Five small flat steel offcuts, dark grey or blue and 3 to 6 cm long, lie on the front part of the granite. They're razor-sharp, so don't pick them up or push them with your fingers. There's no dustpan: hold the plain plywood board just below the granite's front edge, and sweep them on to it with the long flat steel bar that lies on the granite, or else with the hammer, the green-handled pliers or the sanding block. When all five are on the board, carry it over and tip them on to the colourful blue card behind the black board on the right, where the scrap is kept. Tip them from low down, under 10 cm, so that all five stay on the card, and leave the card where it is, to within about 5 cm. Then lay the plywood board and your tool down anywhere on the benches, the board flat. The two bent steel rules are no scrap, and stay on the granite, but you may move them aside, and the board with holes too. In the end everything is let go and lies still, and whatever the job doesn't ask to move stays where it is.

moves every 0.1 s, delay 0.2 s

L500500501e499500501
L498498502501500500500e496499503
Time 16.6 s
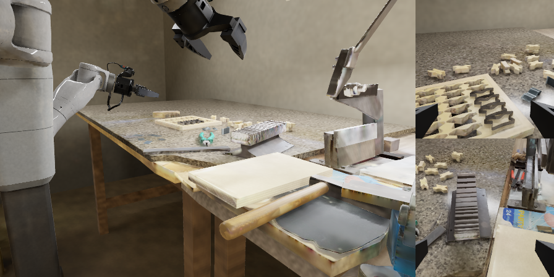C513 R508494411553558562575503434089e429478310 L444523553592526530531499405090e353552477

L496496505503500500500e492498507
L494494507505500501500e487497510
L492492509505500501500e483495514
L491489511506500501500e480493517
L491487512508501502500e477491520
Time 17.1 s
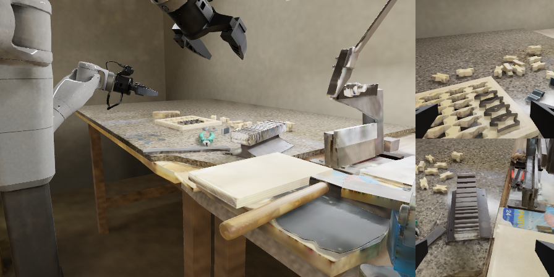C513 R508494411553558562575503434089e429478310 L443521555592525531531504405090e348550480

L491484512509501502500e474488523
L491481512509501501500e471484525
L493478511509502501500e469480527
L495475509509503502500e469476530
L497472507510503501500e469471531
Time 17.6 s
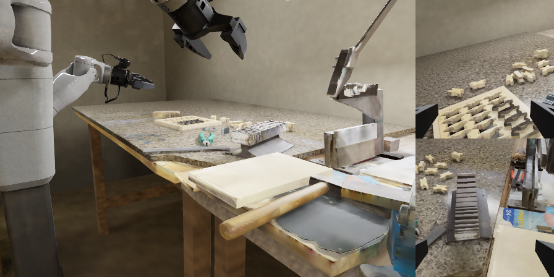C513 R508494411553558562575503434089e429478310 L439511560592521532529518406090e335543491

L500469504510504501500e470467531
L504469500509505501500e472462532
L508465496508505500500e475457532
L513466492506505501500e479452532
L518466487506506501500e484447532
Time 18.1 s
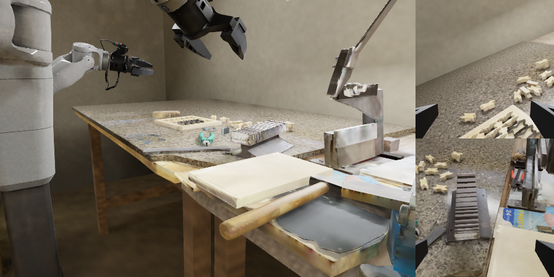C513 R508494411553558562575503434089e429478310 L440494561595515528522531408090e322526507

L522467483505507501500e489444531
L527471478503507501500e495441529
L531474474501507501500e502439527
L535479469499508502500e510438525
L539484466498507503500e517438523
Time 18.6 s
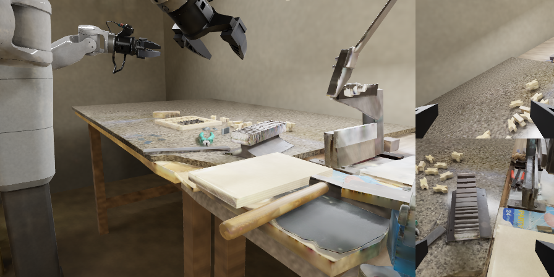C513 R508494411553558562575503434089e429478310 L452477551598512517512535407090e318499521

L541490463497506504500e524439520
L543497458495506505500e531441516
L544506455493505507500e537444512
L542512454494504508500e542447508
L541518451493503508500e547452504
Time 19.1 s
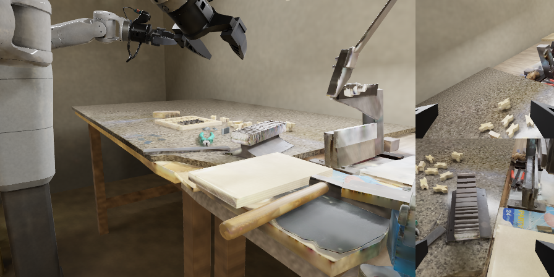C513 R508494411553558562575503434089e429478310 L473472533598519506501526403090e330470530

L538527450492501510500e551457500
L535534448492501511500e554462496
L531540447492500512500e556468492
L525546448493499513500e556473489
L518550448494498514500e555479486
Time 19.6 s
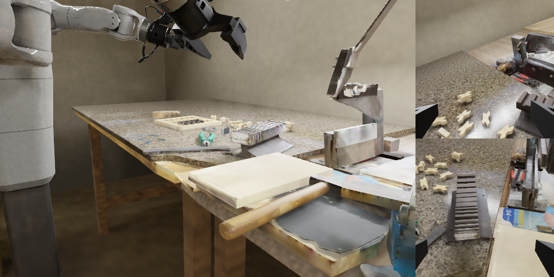C513 R508494411553558562575503434089e429478310 L491485509594535501498509400090e354450530

L511553450494498515500e554484483
L506554450495497515500e552488481
L500554454496496515500e549492479
L494553455497497515500e546496478
L489550459498497514500e541498478
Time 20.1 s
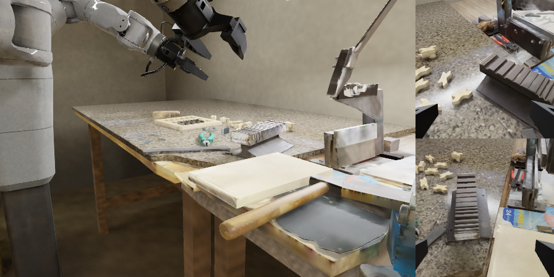C513 R508494411553558562575503434089e429478310 L497510485582558502505498400090e379441523

L485547462499497513500e537501478
L483543466500497513500e533502478
L482538470500498512500e529503480
L483532474501498510500e524504482
L483527480501498508500e520504484
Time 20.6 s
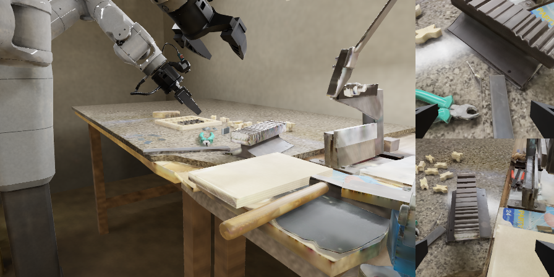C513 R508494411553558562575503434089e429478310 L489533468566575506512497401090e397441513

L486521483501499507500e515503487
L489515488501499505500e511503491
L494508492e506502495
L497503496e502501498
L498501499
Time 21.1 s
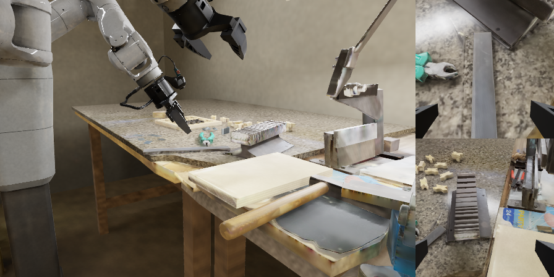C513 R508494411553558562575503434089e429478310 L483542462558581509515500401090e405442507

hold
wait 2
L499503499500500501494
L499505500500500501494
L500507500
L500505501e502511507
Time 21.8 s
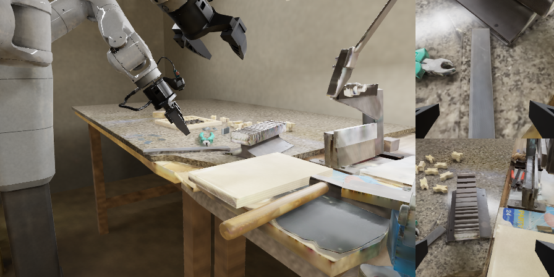C513 R508494411553558562575503434089e429478310 L483543461557582509515500401085e405443507

L500505500500500500493e502512508
L500506499499500500493
L500506500
L500504501
L500505500500500500493
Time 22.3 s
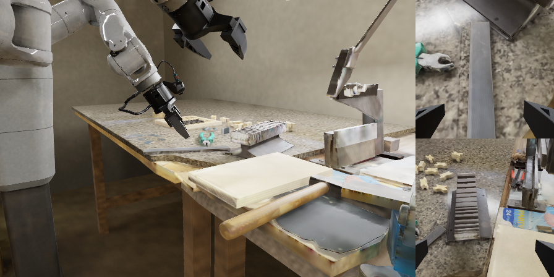C513 R508494411553558562575503434089e429478310 L483546461557582509515500401078e407447509

L500506500500500500493e502509504
L499507500e503510505
L500504500
L501503500499499500494
L501504501500499500494
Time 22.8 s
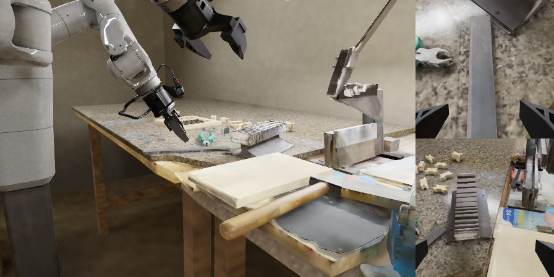C513 R508494411553558562575503434089e429478310 L482549461556582509515500401071e408450510

L500506501
L500505501
L500505500500500500493
L501505500500500500493
L500506500
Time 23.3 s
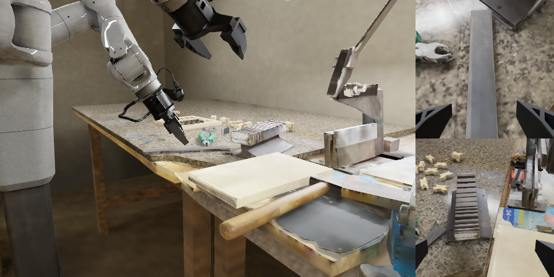C513 R508494411553558562575503434089e429478310 L482551461556582509516500401063e408451510

L500505500
L500505500500500500493
L500506500500500500493
L501506500
L501505500
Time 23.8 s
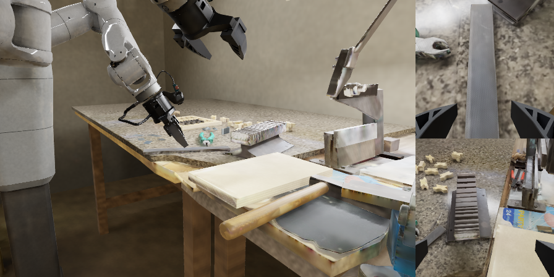C513 R508494411553558562575503434089e429478310 L482553461556582509516500401053e409452509

L500505500500500500495
L500506500
L500506500
L501505500
L501505500
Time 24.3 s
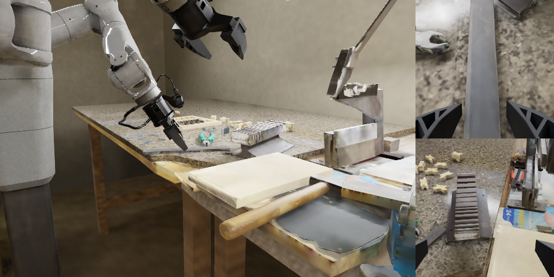C513 R508494411553558562575503434089e429478310 L481556461556583509516500401048e410454509

L501505500
L500505500
L501505500
L501506500
L500500500
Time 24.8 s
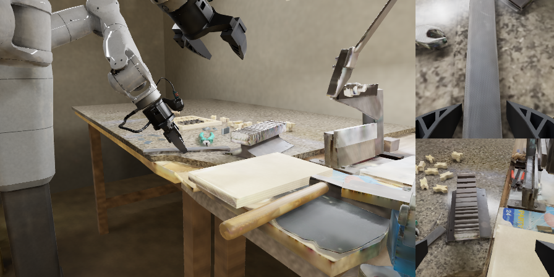C513 R508494411553558562575503434089e429478310 L481558461556582509516500401048e411455509

L500500500
hold
hold
L500498500500500499494
L500495500500500499494
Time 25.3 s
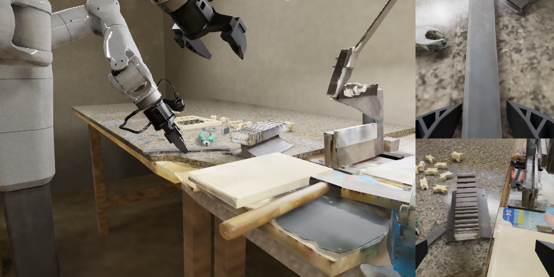C513 R508494411553558562575503434089e429478310 L482558461556582509516500401048e411455509

L500495500500500500460
L501497501500500500460
L501498500500500500471
L502498500500500499471
L502498500500500499471
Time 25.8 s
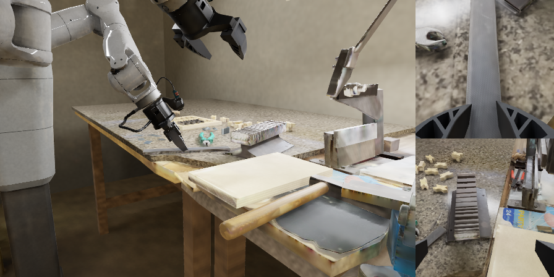C513 R508494411553558562575503434089e429478310 L482557461556582509516500401030e411454509

L502492500
L502486500
L502478500
L503473501
L503475501
L503479501
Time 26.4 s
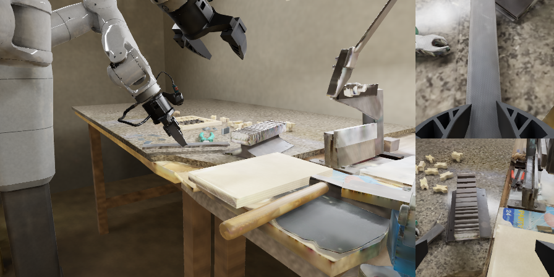C513 R508494411553558562575503434089e429478310 L481551461555583509516500401030e409451509

L502488500
L502494500
L502497500
L502498500
L502497500
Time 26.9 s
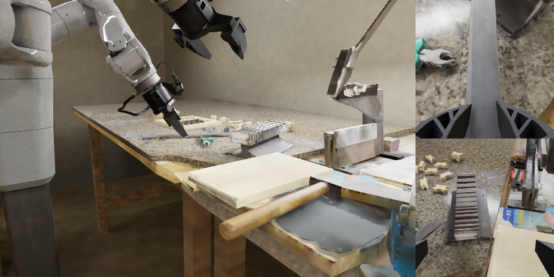C513 R508494411553558562575503434089e429478310 L482546461556582509516500401030e406448510

L502497500
L502498500
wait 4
R501503498499499498500 L499499504500502500490
R501507496498497496500 L497499508500504500490
R502514491496494492500 L494499518500507500490
R503519487495492489500e472491498 L492498525500510501490
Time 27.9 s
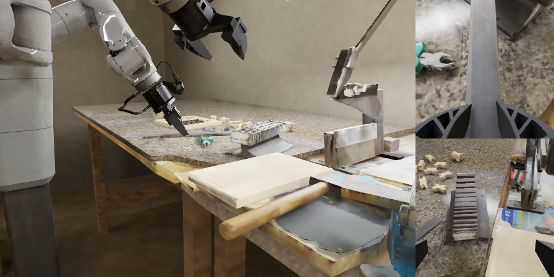C513 R508495410553557563577499436089e426477310 L482545463557582507513500401030e403448512

R502524484494492488500e469488499 L491497531500511500490
R502528481492492488500 L490496532500512500490
R502528483492491488500 L489497533500513501490
R503528483493491488500 L490497534500512500490
R503527483493491488500 L490497534500511500490
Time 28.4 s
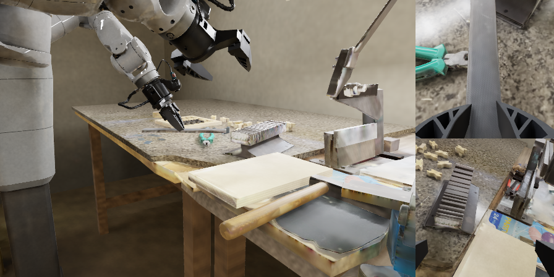C513 R510505403556551566583472451089e415475309 L477544475556582494489500401030e389447522

R503527481493491488500 L490497533499512500490
R503527482493491487500 L491496533499512500490
R504528481493491487500 L491496534500511500490
R502527482493493488500 L491496534500512500490
R500525482493494487500 L491497533500512500490
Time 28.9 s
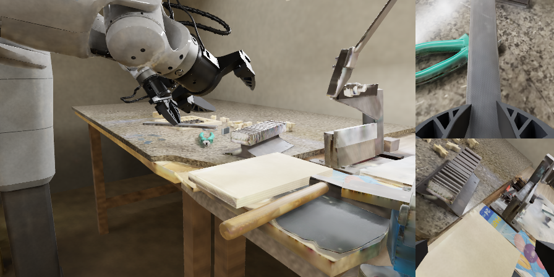C513 R512517396555544571579446472089e409472310 L472542491553582480465500406030e374448529

R493522483493496486500 L491497533500511500490
R488520483494500485500 L491497532499512500490
R481517485494502485492 L491496532499512500490
R478516486494502485492 L491497533500512500490
R478514486495503484491 L491497532500512500490
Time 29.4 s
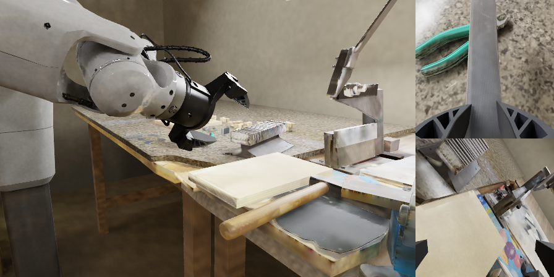C513 R509527387564536568561422484086e402472311 L467541506547582467443500418030e366450531

R478514486495503484495 L490498532500512500490
R478514487495503484493 L490499531500512501490
R479515487495503484495 L490499531500512501490
R479515485495503484493 L491499529500512501490
R480515484495503484500 L491500527500511501490
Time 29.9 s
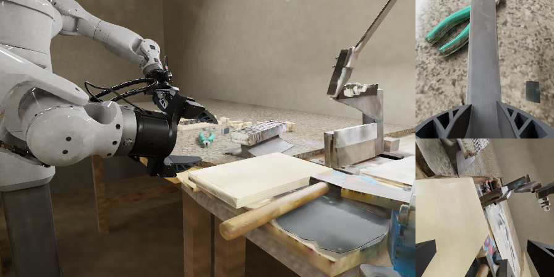C513 R498533380575520563532406492074e389475315 L462538522538582457425501434030e367451532

R484518486495504485493 L494501520500508501490
R487521489496503487495 L496502513500505501490
R494524495498502491491e504524498 L498501504
R500525499499502495493 L500501499
R502518503499501497500 L500501497
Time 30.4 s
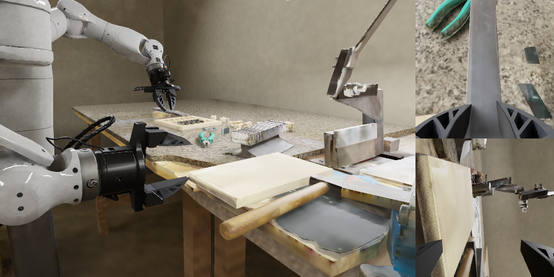C513 R491542374581505558506400499062e384484317 L459538531532582453417500444030e371453532

R503515502500500498493 L500500497
R503513502500500498493 L500500497
R503512502 L500500497
R502510502 L500500498
R502508502500500499500
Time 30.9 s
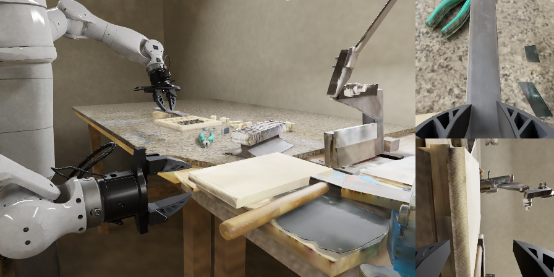C513 R492550376582502557503400500052e387493316 L459538531532582453417500444030e372453532

R501506502
R501505501
R501505501500500499500
R502505501
R502505501500500499500
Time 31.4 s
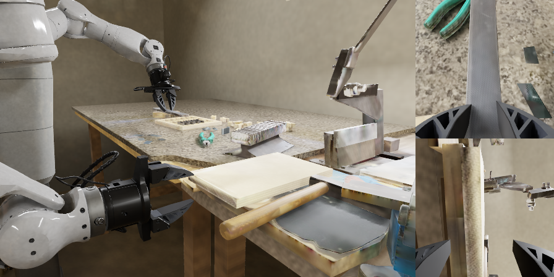C513 R493553376582501557501400500052e388496316 L459538531532582452417500445030e372453532

R501503501
hold
hold
hold
hold
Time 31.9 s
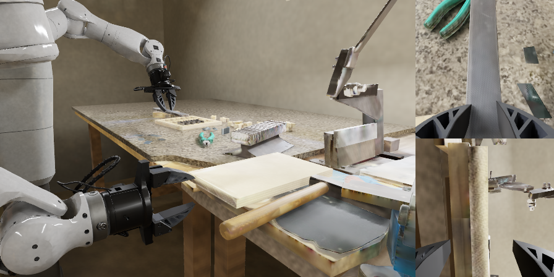C513 R493554376582500557500400500052e389498316 L459538531532582452417500444030e372453532

R502500502
R503500503
R504501504
R503500503
R503500503500500500495
R504500503500501500495
R504500504
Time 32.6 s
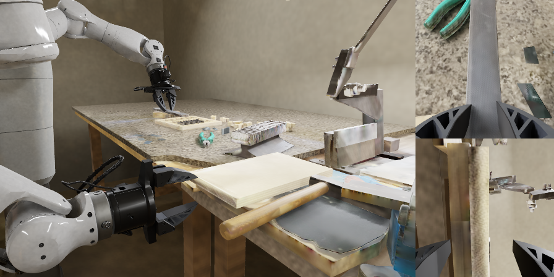C513 R495554378582500557500400500050e390499316 L459538531532582452417500444030e372453532

R503499504
R504499504
R504500504
R504500504
R504500503
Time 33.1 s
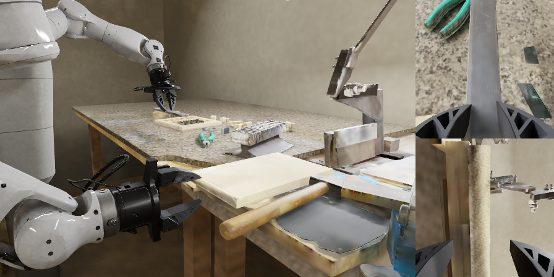C513 R497554380582500557500400500048e391501316 L459538531532582452417500444030e372453532

R504500503
R504500503
R504500504
R503500503
R503500503
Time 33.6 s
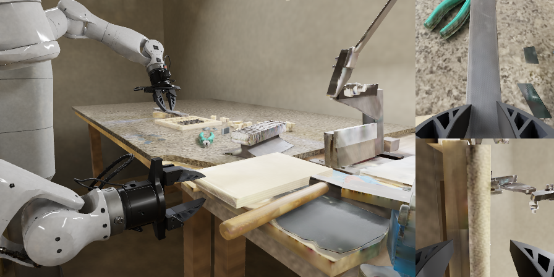C513 R498555381583500557500400500048e392503316 L459538531532582452417500444030e372453532

R504500504
R504500503
R504499503
R504500503
R504500503
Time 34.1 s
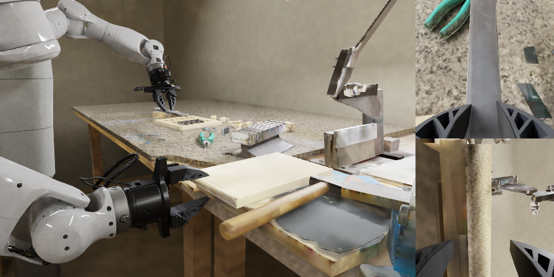C513 R500555382582500557500400500048e393504316 L459538531532582452417500444030e372453532

R504500503
R505500503
R505500503
R505500503
R504501503
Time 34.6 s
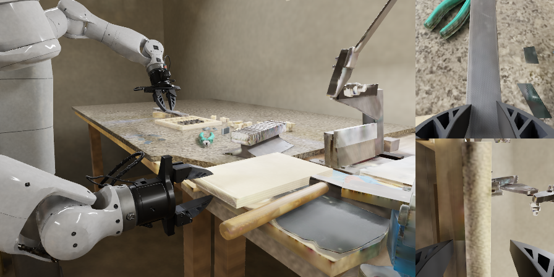C513 R502554384582500557500400500048e395505316 L459538531532582452417500444030e372453532

R504501503e507500498
R500500500
R500500500
hold
hold
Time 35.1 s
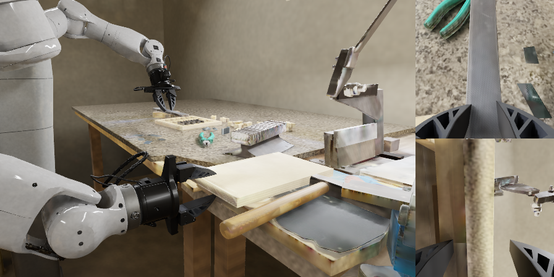C513 R503555385582500557500400500047e396506316 L459538531532582452417500444030e372453532

R500500500500500500460
R500500500500500500460
R500500500500500500467
R500500500500500500483
R500500500500500500482
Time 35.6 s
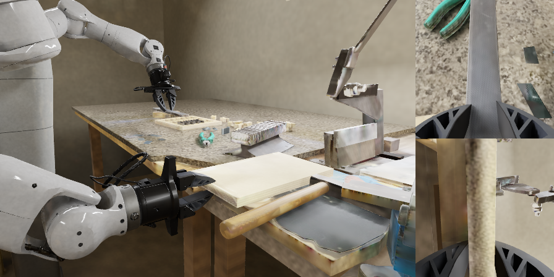C513 R503555385583500557500400500018e396505316 L459538531532582452417500444030e372453532

R500499500500500500482
R495499497
R490499493
R483499488
R478499485
R479499486
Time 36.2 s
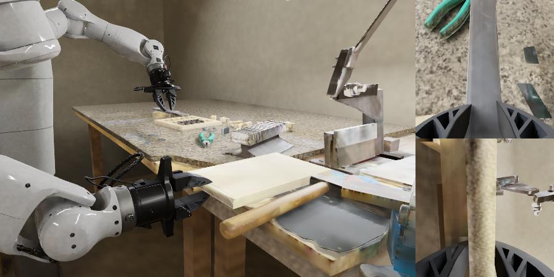C513 R500555382582500557500400500018e394503316 L459538531532582452417500444030e372453532

R481500487
R489500493500500500520
R497500497500501500520
R500500499500500500517
hold
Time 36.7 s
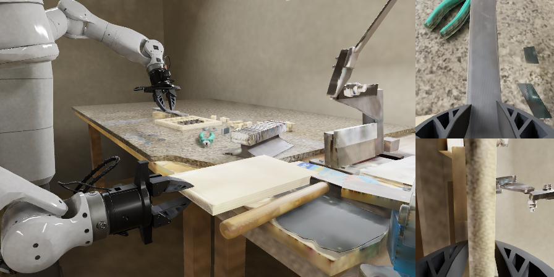C513 R493555378583500556500400500035e390498316 L459538531532582452417500444030e372453532

hold
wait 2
R507500505
R513500509
R515499511
R508499507
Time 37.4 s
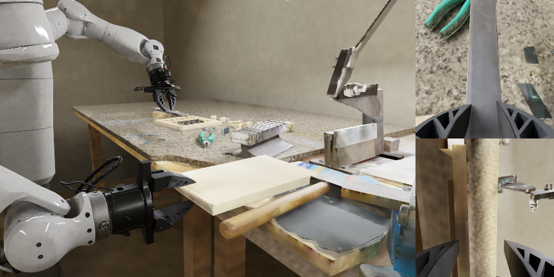C513 R495555379583501556500400500038e391499316 L459538531532582452417500444030e372453532

R506499506
R507500506
R508499506
R506500505
R505500504
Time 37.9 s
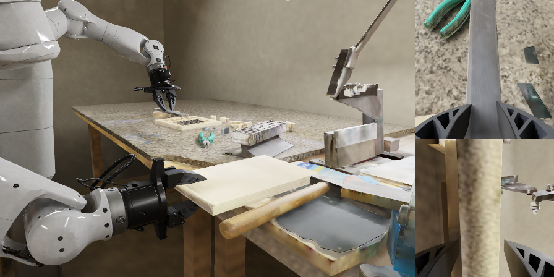C513 R499555382582500557500400500038e393503316 L459538531532582452417500444030e372453532

R505501503
R505501503
R504501504
R503500503
R502500502500500500462e505499498
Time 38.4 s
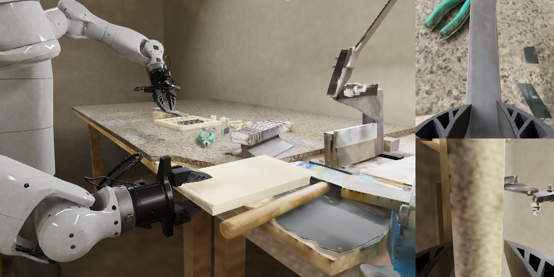C513 R502555384582500557500400500038e395504316 L459538531532582452417500444030e372453532

R501500501500500500462e505498498
R499500501500500500476
R499500501500500500482
R500500501500500500482
R500500501500500500482
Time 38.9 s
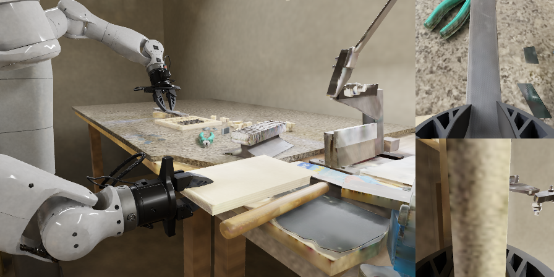C513 R502555384583500556500400500018e396504315 L459538531532582452417500444030e372453532

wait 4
R500496500501500499490
R500493500
R499483499503500496490
R499474498504500494490
R496467499505499492490
R494463500505498492490
R491466505504497493490
R488471510504495494490
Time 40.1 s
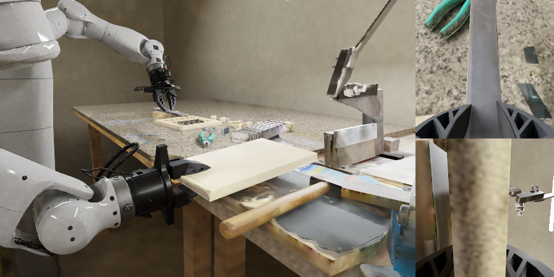C513 R500544384581490558493400494018e394501315 L459538531532582452417500444030e372453532

R485480517502493496490e504488496
R484486521501492497490e508489494
R483492527500490499490
R482495529500489500490
R481496529500489500490
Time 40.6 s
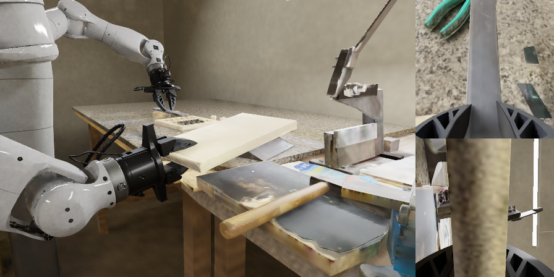C513 R492537393573485567489401490018e395496314 L459538531532582452417500444030e372453532

R481496529500489500490
R481496529500489500490
R481495529500489500490
R481495529500489500490e519496495 L500501500
R481496529500489500490e522497495 L500502500
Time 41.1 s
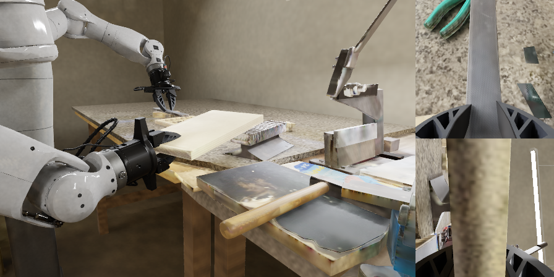C513 R483536407559488580492401490018e401495312 L459538531532582452417500444030e372453532

R481496529500489500490 L500504500
R481496529500489500490 L501505500
R482494529500489499490 L500507500
R481494529500489499490 L500508500
R481494529501489500490 L500509500
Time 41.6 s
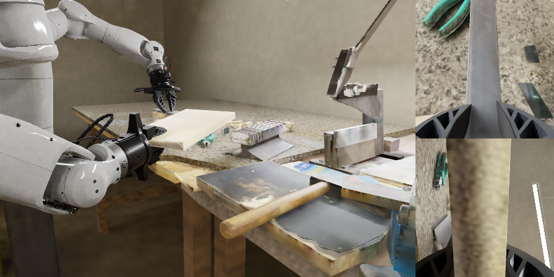C513 R473537421543490590495400492018e411495311 L459540530532582452417500444030e372454532

R481494530501489500490e529504500 L500510500
R481494530500489500490e531504501 L500511501
R481495529500489500490 L499511501
R481494529501489500490 L499511500
R481494529501489500490 L499511500
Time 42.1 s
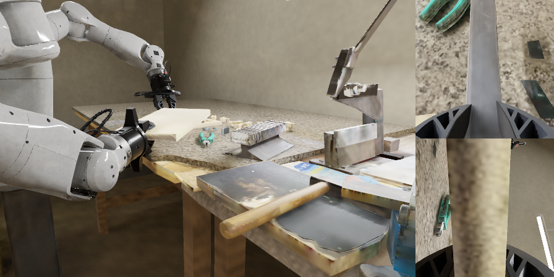C513 R463536436525492597497400493018e423498311 L459544530532582452417500444030e373456533

R480495528501489500490 L500510499
R480496526500489500490 L500508499
R478498523500488500490e523510509 L500506499
R476499521501488500490e517513509 L500506499
R474503517500487500490 L500505497
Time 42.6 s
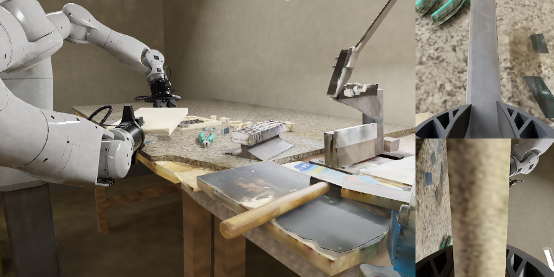C513 R452536449505494600499400494018e434504315 L460548530532582452417500444030e374457533

R473505513500487500490 L500504497
R473506511500487500490 L500503496
R472508510500487500490 L500503496
R472507510501487500490 L500503494
R472507510501487500490 L501503494
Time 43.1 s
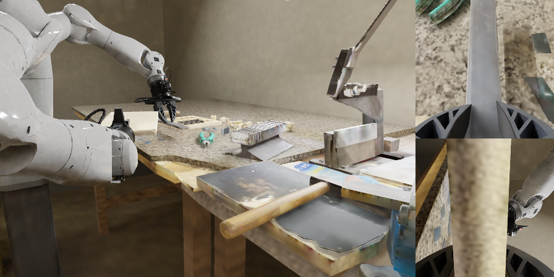C513 R437541455480497598500400497018e438512320 L460549529532582452417500444030e375457533

R473507511500487500490 L502502491
R472507511500487500490 L503502489
R475508510501488500490 L504501485
R477510510501489500490 L505501483
R484514509501491500490 L506501480
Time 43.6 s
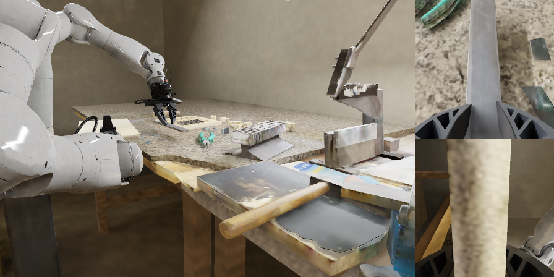C513 R422547459457499590500400499018e438522326 L461551524532582453417500444030e376457532

R488516508502493500490 L506501479
R495518507502496500490 L506500482
R499515505502498500490 L505500487
R501512504502499500490 L504500490
R501505503 L502499493
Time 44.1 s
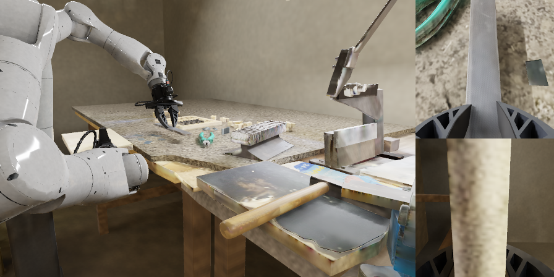C513 R416557462447500585498400498018e437530333 L463552516532582452417500444030e377456532

R501503503502499500490 L502499494
R501503502 L502499495
R501504502 L502499494
R501502502 L502499495
R501500503 L502499496
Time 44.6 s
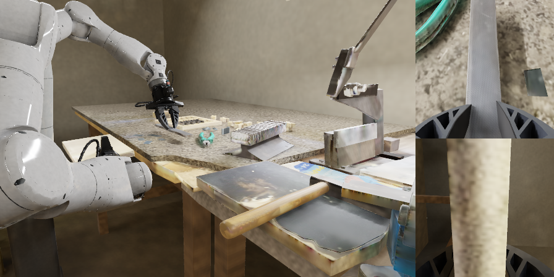C513 R417562463445500584496400498018e437533335 L464552514531582452417500444030e378455531

R501498502 L502499497
R501499502502499500490 L502499497
R501500502e505501503 L502499496
R501500502 L501499496
R501498501 L501499497
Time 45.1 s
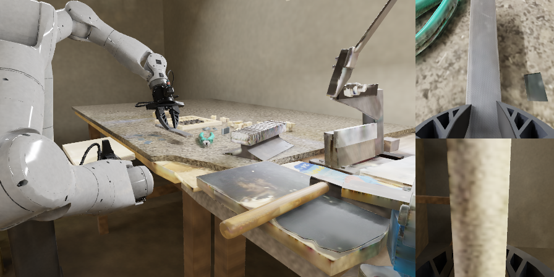C513 R417565463444500583495400497018e438534336 L464552513532582452417500444030e378455531

R501496502 L501499498
R501495502 L501499498
R500495502 L501499498
R500495502
R500496501
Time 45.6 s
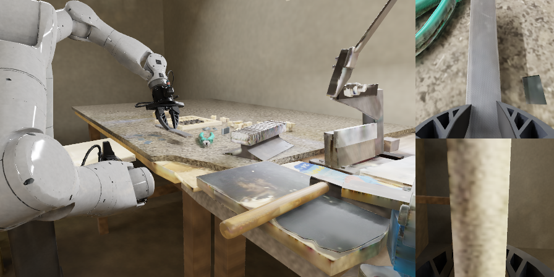C513 R417565463444500583495400497018e439534337 L465552512532582452417500444030e378455531

R501497501
hold
hold
hold
hold
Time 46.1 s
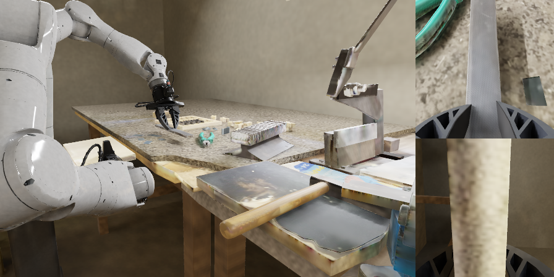C513 R417564464444499583496400496018e439534337 L465552512532582452417500444030e378455531

R502500501
R503500502
R504500502
R504501502
R505502502
R504502502
R504501502
R504501502
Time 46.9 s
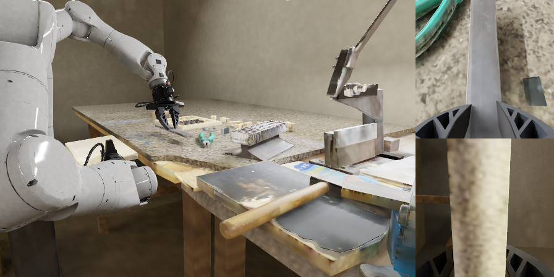C513 R419564465444498583496400496018e439535338 L465552512532582452417500444030e378455531

R504502502
R504502502
R504502503e508498502
R504502502e508498502
R503503501
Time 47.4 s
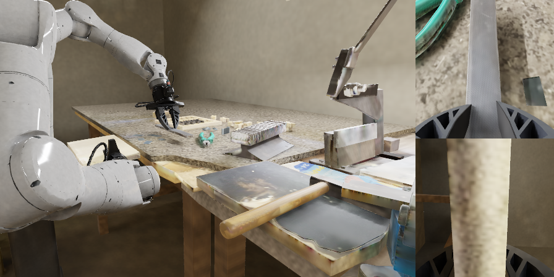C513 R421563466445498583497400495018e440535339 L465552512532582452417500444030e378455531

R504503501
R504502502
R500500500
R500500500500500500490
hold
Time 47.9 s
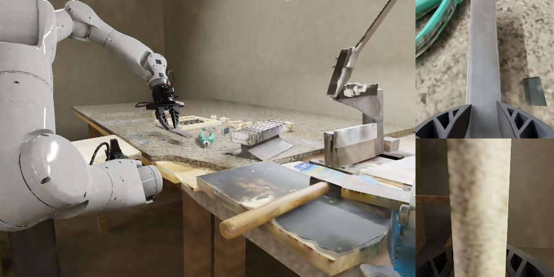C513 R421564466444498583497400496018e442535340 L465552512532582452417500444030e378455531

hold
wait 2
L500502500
L500505501
L499507501
L499507501
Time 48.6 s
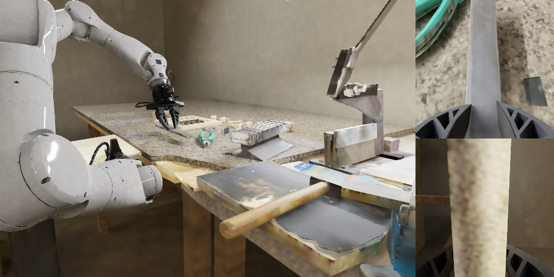C513 R421564466444498583497400496018e442535340 L465553512532582452417500444030e378455531

L499507501
L499508502
L499508502
L499507502
L499506502
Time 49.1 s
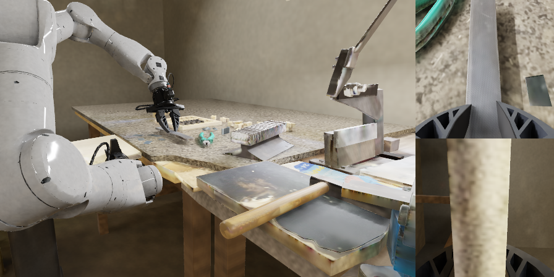C513 R421564466444498583497400496018e442535340 L465555512532582452417500444030e379457531

L499507502
L498507502
L498507502
L498507502
L498508502
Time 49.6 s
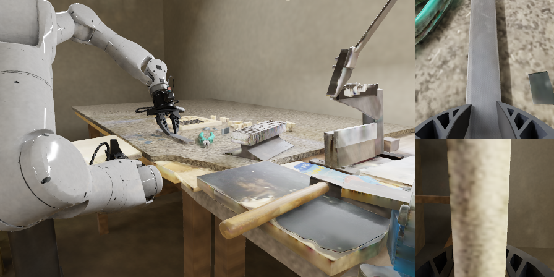C513 R421564466444498583497400496018e442535340 L465557512532582452417500444030e380457531

L500500500500500500490
L500500500
hold
hold
L492501496
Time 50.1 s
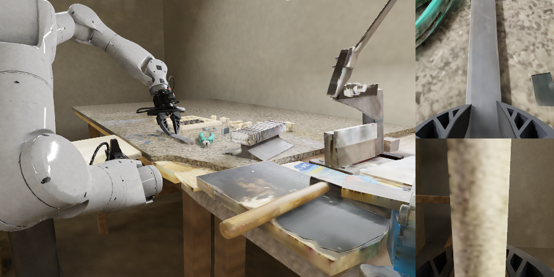C513 R421564466444498583497400496018e442535340 L466557511533581452417501445030e379457532

L485501492
L476501487
L472500485
L470500483
L470500483
L470500483
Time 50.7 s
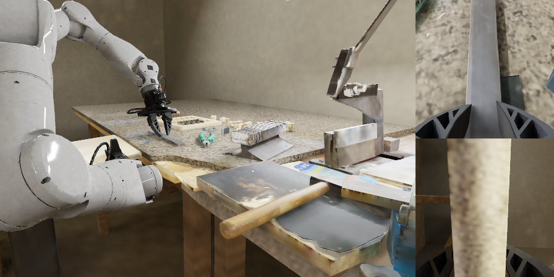C513 R421564466444498583497400496018e442535340 L456557504533581452417501445030e372455532

L470500483
L471500483
L471500482
L471500482
L471500482
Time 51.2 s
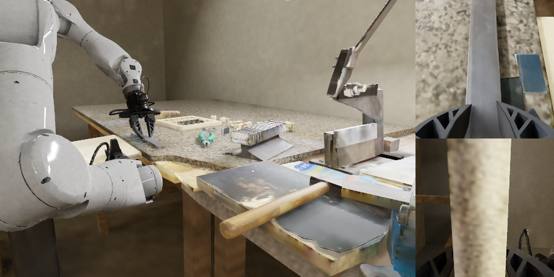C513 R421564466444498583497400496018e442535340 L441557495532582452417501444030e359452533

L474500484
L478500486
L488500492
L495483497
L499466500
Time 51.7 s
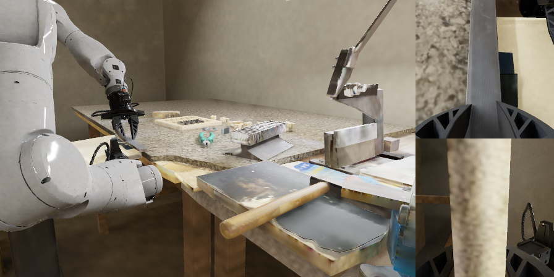C513 R421564466444498583497400496018e442535340 L430557488532582452417500445030e349452532

L502473500
L503490501
hold
L498501499
L498501499
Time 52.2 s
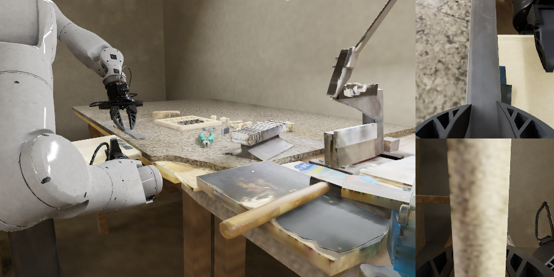C513 R421564466444498583497400496018e442535340 L431549488533582452417501445030e344449530

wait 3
L499500504
L499500509
L500500520500499499490
L499501527500498499490
L499501532500497500490
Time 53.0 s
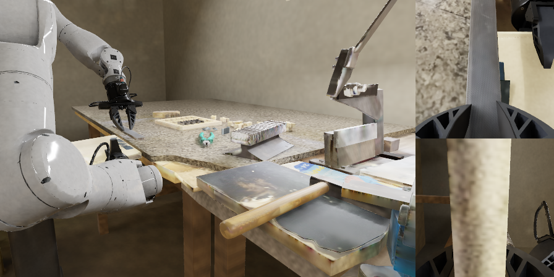C513 R421564466444498583497400496018e442535340 L429549491532581451417500445030e343450530

L499501534
R499499499 L499501535501497499490
R498499498e505496498 L498501535501497500490
R496496497e505493495 L498500534500498500490
R493493495499500499490 L498501535501497500490
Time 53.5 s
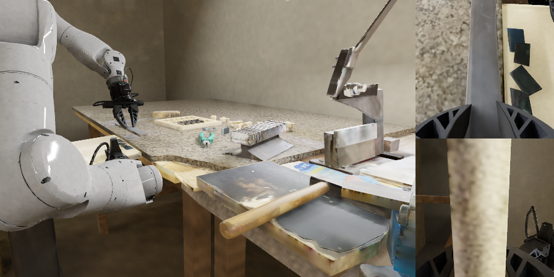C513 R421564466444498583497400496018e442534339 L428550507534581452419500442030e341451530

R491486494499501499490 L497503534
R490481493500502500490 L497502534500498500490
R492476495500503500490 L497502535
R494475496499504500490 L498501534501497500490
R499472499500506500490 L498501534501497500490
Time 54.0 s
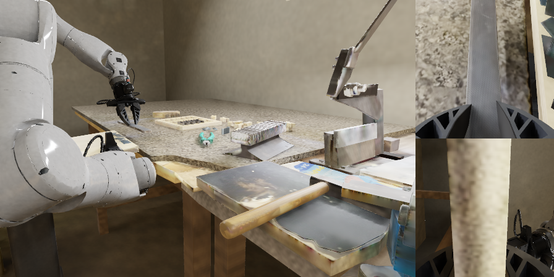C513 R419557465448500585495400497018e443530335 L426550524535581454420500439030e341452530

R503472501500507500490 L498501533
R509475504500508501490 L498502534500498500490
R513477506500509501490 L498501534500497500490
R519483509500510500490 L497502534
R522486511500510500490 L498501533501498500490
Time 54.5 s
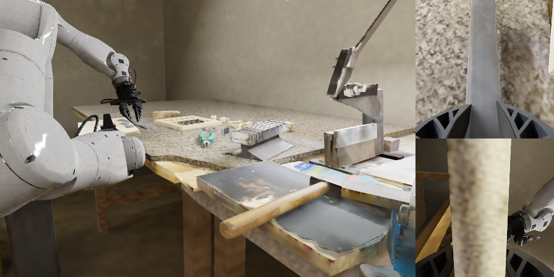C513 R424544467462500592494400498018e442525330 L424551540537581455423500436030e345455532

R525489512500511500490 L498502532501498501490
R525488512501512500490e489511504 L498501531500498501490
R526489512501512500490e487513506 L499501523
R526489513501512501490 L500501516
R525490509500511501490 L501500507
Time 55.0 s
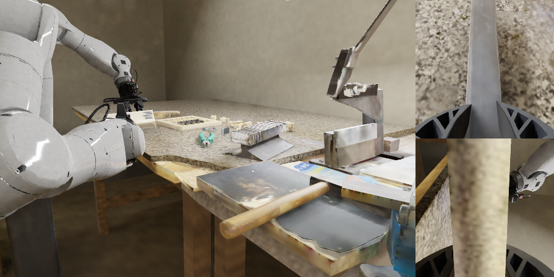C513 R439539473483501598493400499018e440527331 L422551555538582456425499434030e350457534

R524489505501511500490 L502500503
R523490499501510499490 L502499500
R520493495500509500490 L503498500
R519495488500509500490 L503498500
R518496484500508500490 L503498501
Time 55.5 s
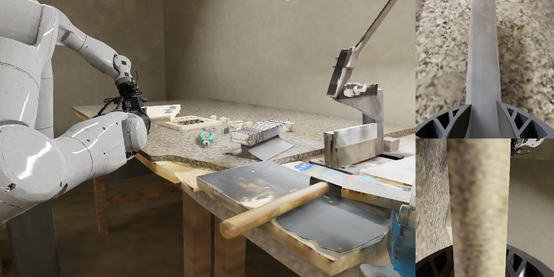C513 R453535475503500600494400500018e436529331 L422552557537582456425499434030e351458535

R516497478500507500490 L502499501
R515497474500507499490
R515499472499507499490
R515499472499507500490
R514499472499506500490
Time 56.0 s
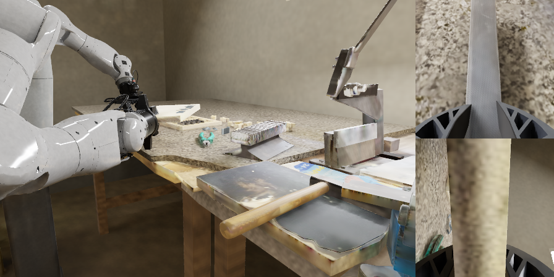C513 R463533464519500598494400501018e434521324 L422552557538582456425499434030e352458534

R514498472500506499490
R514499472499507499490
R515499473499507500490
R514498473500506500490
R515498473500507499490
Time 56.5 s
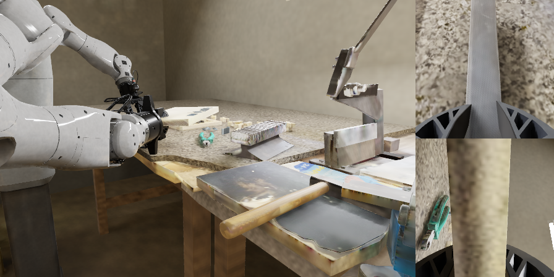C513 R473533449532500595495400502018e431508316 L422552557537582456425499434030e352458535

R515498472499507499490
R516498472500507500490
R516497472500507500490
R516499472500507500490e482486496
R517499472500507500490e485486496
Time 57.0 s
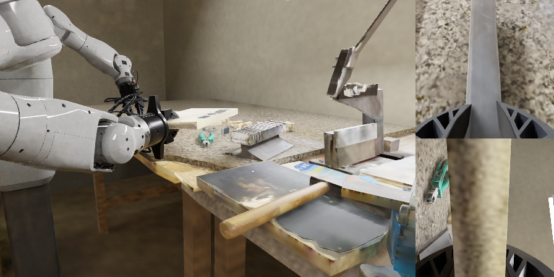C513 R482532435545500589495400503018e420501312 L422552557538582456425499434030e352458535

R517500472499507499490
R516499472499507499490
R516499472500508500490
R517499472500508500490
R517500472499507500490
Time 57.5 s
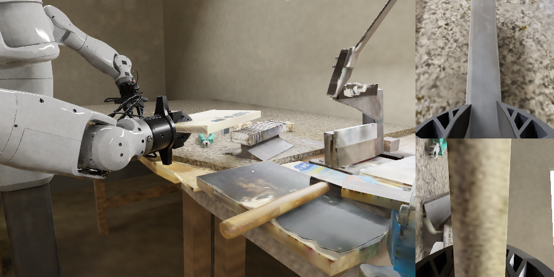C513 R491531420557500582495400503018e411496311 L422552557538582456425499434030e352458535

R517499472499507500490e491491499
R516499472500507500490e493491499
R516499473500507499490
R517499472499507500490
R517499473499507500490
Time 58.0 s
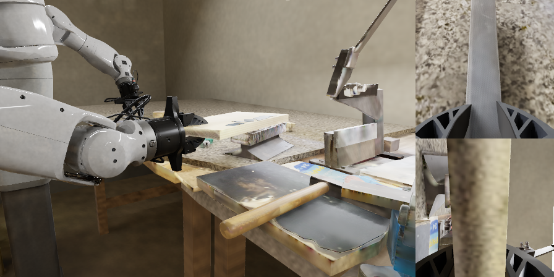C513 R501530406568500573496400504018e405493311 L422552557538582456425499434030e352458535

R516500473499507500490
R515502475499507501490
R515503477498507502490
R514505480498507502490e502496499
R514505483498507503490e504496499
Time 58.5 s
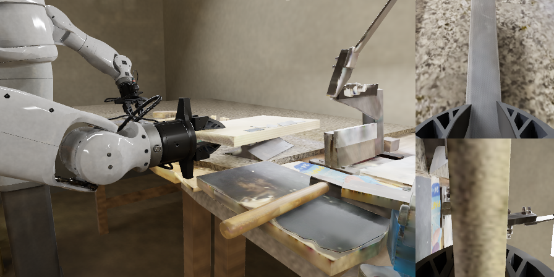C513 R510530392578502563498400505018e401493311 L422552557538582456425499434030e352458535

R507504493498503502490
R505504495498503502490
R507506494498504503490
R506504495498504503490
R505503498498503502490
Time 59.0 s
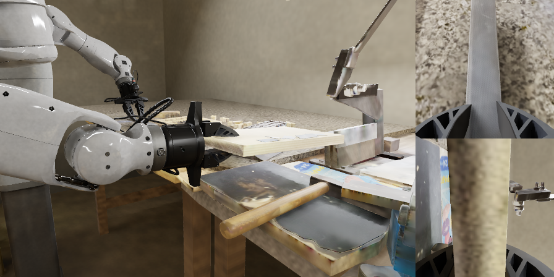C513 R515533385584508554504400508018e402492311 L422552557538582456425499434030e352458535

R504503499499502502490
R503504500499501502490
R502502501499501502490
R502502501499501501490
R502501502499501501490
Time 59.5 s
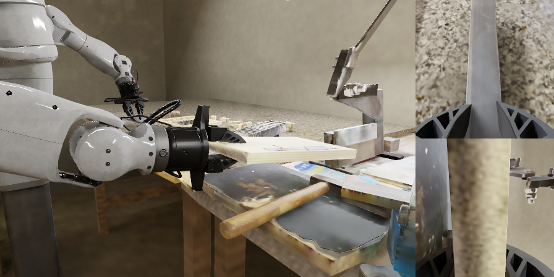C513 R517536383586513549510401510018e402493311 L422552557538582456425499434030e352458535

R502503501498501502490
R501501502
R501499503
R501501502499500500490
R501501502
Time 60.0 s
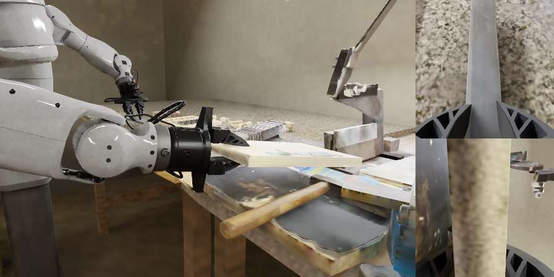C513 R519536382587515546512401511018e403493311 L422552557538582456425499434030e352458535

R500501503
R499500504
R499500503
R499500503
R499500503
R499500503
R499500502
hold
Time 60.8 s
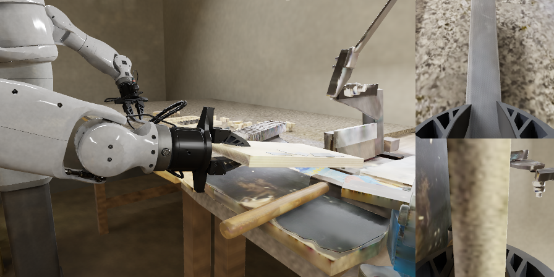C513 R519537382588516546512401511018e404493311 L422552557538582456425499434030e352458535

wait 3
R500500500500500501490
R501500500
R502500500499500503490
R502501500499500505490
R502499501499500504490
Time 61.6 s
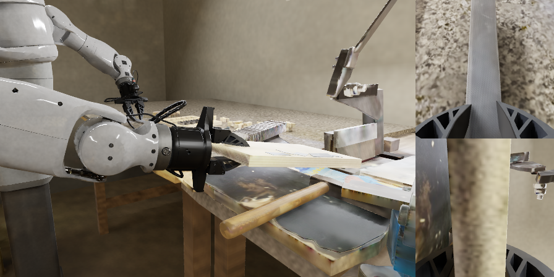C513 R519537382587518546514402512018e404493311 L422552557538582456425499434030e352458535

R502498501498500503490
R501497501
R501496500499500502490
R501497500
R502497500499500502490
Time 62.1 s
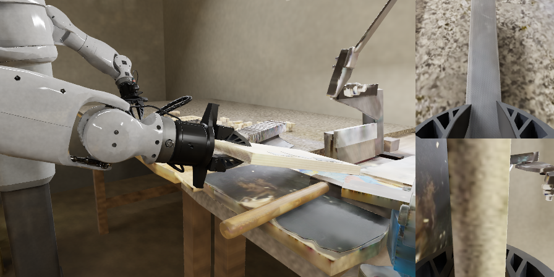C513 R519537383586524546520403515018e404492311 L422552557538582456425499434030e352458535

R501497500
R501496500499500501490
R501497500499500502490
R501498499
R501497500500501502490
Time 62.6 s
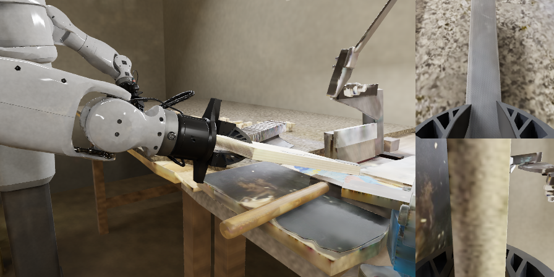C513 R520535383585528545522404516018e405491310 L422552557538582456425499434030e352458535

R501497500
R502496500499500501490
R502497500499500502490
R501497500
R501496501499500502490
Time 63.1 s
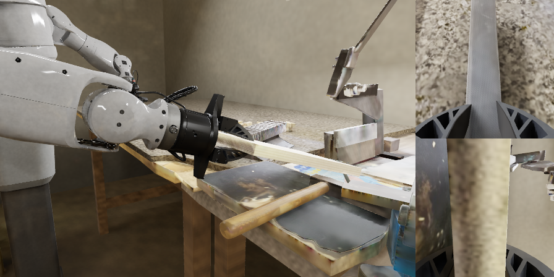C513 R520534383584530545525405517018e405490310 L422552557538582456425499434030e352458535

R501497500
R502496500499500502490
R501498500
R501498501
hold
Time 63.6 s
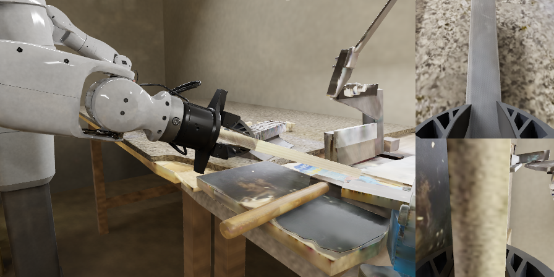C513 R521533384583533544528406519018e405490310 L422552557538582456425499434030e352458535

hold
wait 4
R497500497501499499490
R493499495503499496490
R485502489506499492490
R479505487509497490490
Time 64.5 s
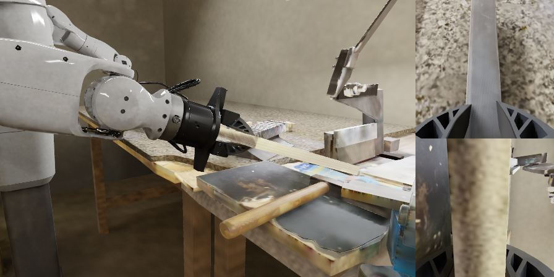C513 R520531384584530546525405517018e403490311 L422552557538582456425499434030e352458535

R476513491508497491490
R476519496507498491490
R475523505507497493490
R476525508506497494490
R480528508504497495490e507512500 L500502500
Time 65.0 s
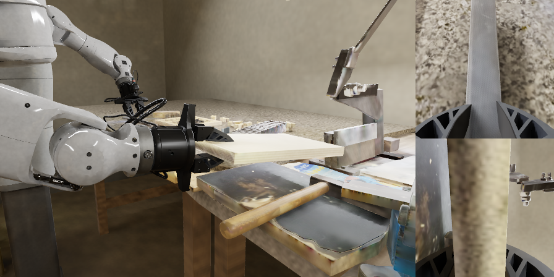C513 R509536382584507554505400504018e395492313 L422552557538582456425499434030e352458535

R486527505503498497490e510512499 L500504500
R491519503 L500504500
R495516501 L500505500
R497515500 L500505500
R498515500 L500506499
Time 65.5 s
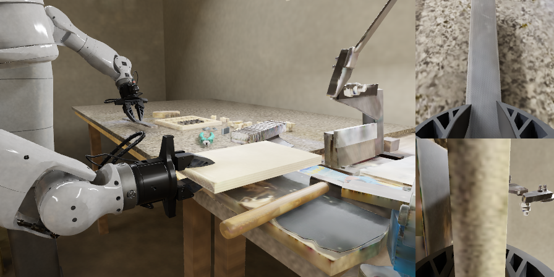C513 R502547384582500557500400500018e397497313 L422553557538582456425499434030e352459535

R498511501 L501505500
R498507501 L500503500
R499506501 L500502500
R499506501 L500503500
R499506501 L500503500
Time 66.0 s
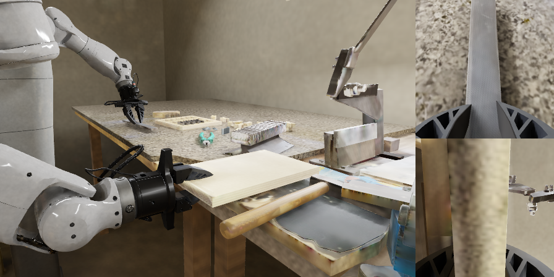C513 R502552383582500557500400500018e398500314 L422555557538582456425499434030e353459535

R499505500 L500503500
R499505500 L501502500
R499505501 L500502500
R499504502 L501502500
R499502502
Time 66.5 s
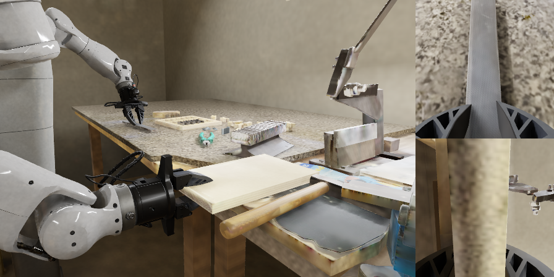C513 R502555383582500557500400500018e398502314 L422557557537582456425499434030e353460535

hold
hold
hold
R499500501501500499520 L500500500500499499521
R499500500501500499520 L500500500500499499521
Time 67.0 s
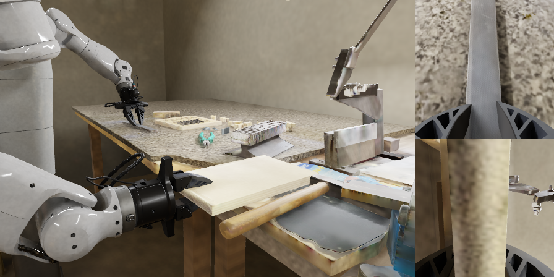C513 R502555383582500557500400500018e399502314 L422557557537582456425499434030e353460535

R500501500500500500516 L498500499500500500517
R499504499 L497502499
R499503499 L497502499
R499502499 L498502500
R499502499 L499501500
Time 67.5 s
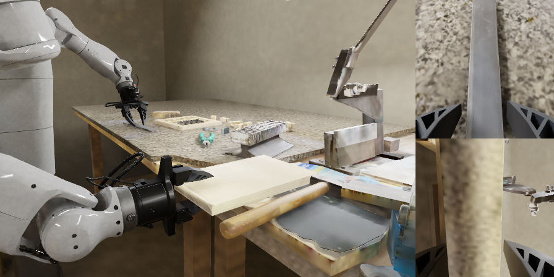C513 R502554384582499557499400499037e399502314 L423556557539582457425500434049e353460535

R494501496 L499495500
R489501493 L499490500
R482500487 L500477500
R476499484 L501467501
R484500488 L503474502
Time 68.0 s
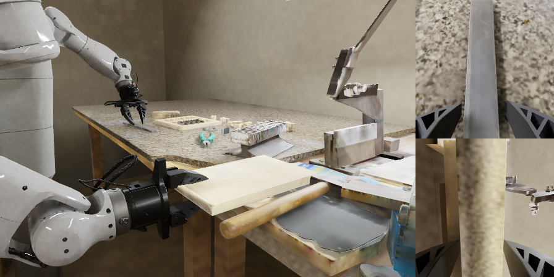C513 R497555381582499557499400499037e396500314 L422553556538582456425499434049e351458534

R486499490 L502474501500500499509
R483496488 L500469499500500500509
R485498489 L503472501501500499505
R493490495 L503479500
R497481498e499481498 L501483500
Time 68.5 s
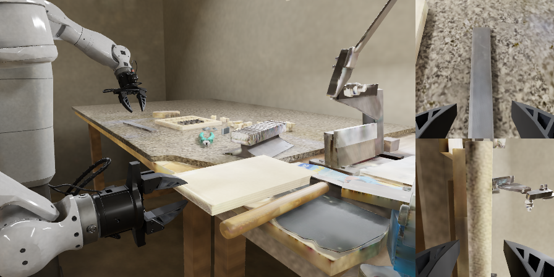C513 R488554375582499557499400500037e392494314 L422539557538582457425500434058e348454532

R506485504e506489496 L501488500
R515493511 L501495500
R520496515
R521496515
R521497514 Le505495498
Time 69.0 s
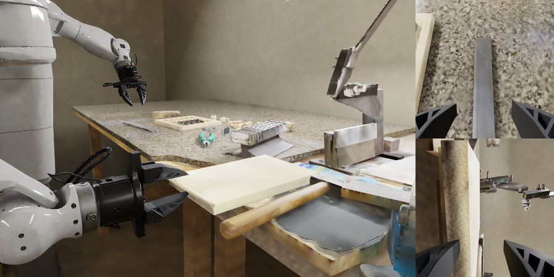C513 R492550377582500557500400500037e393491313 L422534557538582457425500434058e347451531

R520497514 Le506494498
R511496509
R503495503
R503488501499500502500
R505482502498500504500
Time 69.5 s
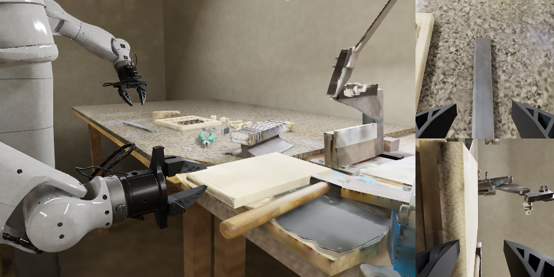C513 R499549382582499557499400500037e397494313 L422534557538582457425500434058e348450531

R510475508497499504510
R514473511496499505510
R516470513496499506511e506479497
R516470513496499506506e507481497
R516470514495499505509
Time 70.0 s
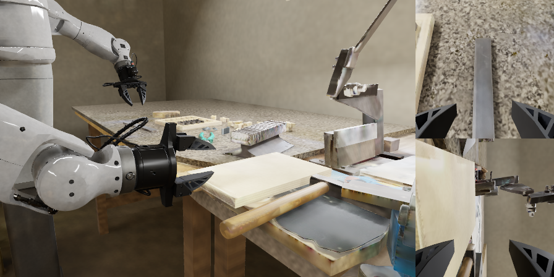C513 R504539385582512556510401506049e397487312 L422534557538582457425500434058e348450531

R516470513495499505506 Le505496499
R517470513496499505509 Le505496499
R518470513496499505506
R519470513495499505509
R519469513495498504506
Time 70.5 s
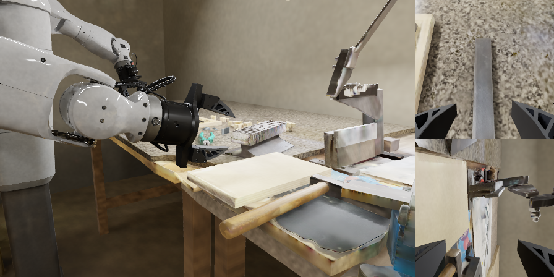C513 R513527390579527555523404515063e402482311 L422534557538582457425500434058e349449530

R516468515496498504509
R514468515496499505506
R515468515496499505509
R516470513496499504506
R512479509e524496500
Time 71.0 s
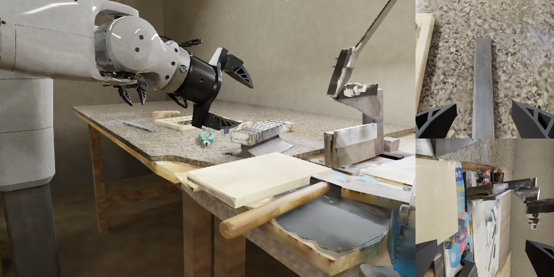C513 R520514396574542553534409524076e412483309 L422534557538582457425500434058e349449530

R509483507499499501506e519495501
R508487506498500503506 Le505496499
R508485506498500503500 Le505496499
R506487506
R506489505499500501500
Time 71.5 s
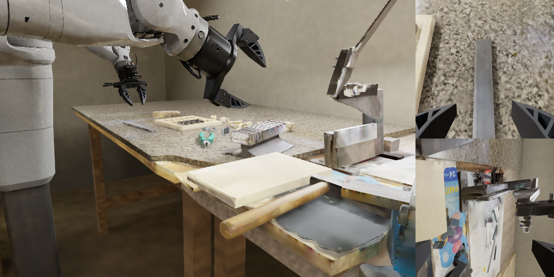C513 R525506399571548551539412528084e424483310 L422534557538582457425500434058e350448530

R504492504
R504492504499499501500
R503494503
R503493503
R502494503500500501500
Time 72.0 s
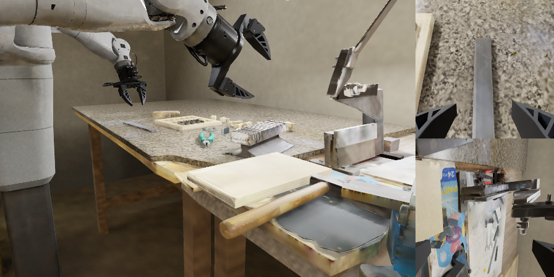C513 R527502401570551550541414530084e429482310 L422534557538582457425500434058e350448530

R503494503
R502496503
R501498501
hold
hold
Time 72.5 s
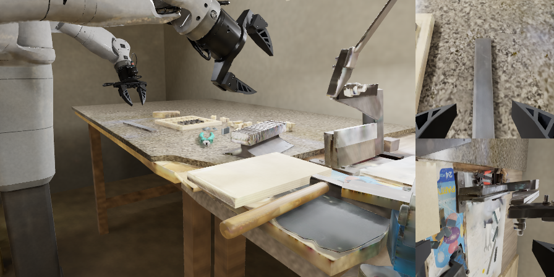C513 R528501402570551550542414530084e432482311 L422534557538582457425500434058e350448530

hold
hold
hold
hold
hold
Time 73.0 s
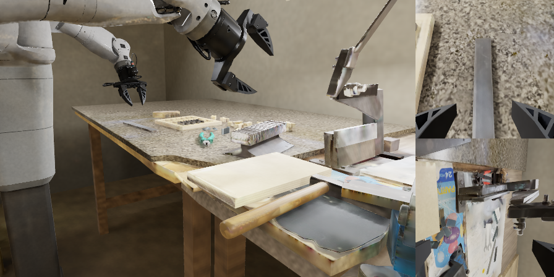C513 R528501402570551550542414530084e432482311 L422534557538582457425500434058e350448530

hold
hold
hold
hold
hold
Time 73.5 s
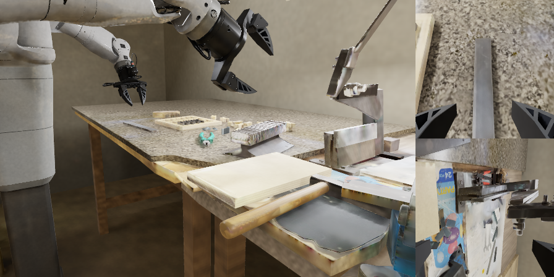C513 R528501402570551550542414530084e432482311 L422534557538582457425500434058e350448530

hold
hold
hold
hold
hold
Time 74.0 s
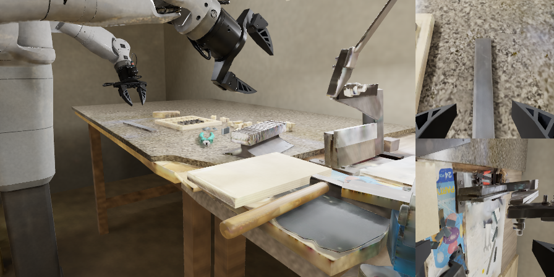C513 R528501402570551550542414530084e432482311 L422534557538582457425500434058e350448530

done
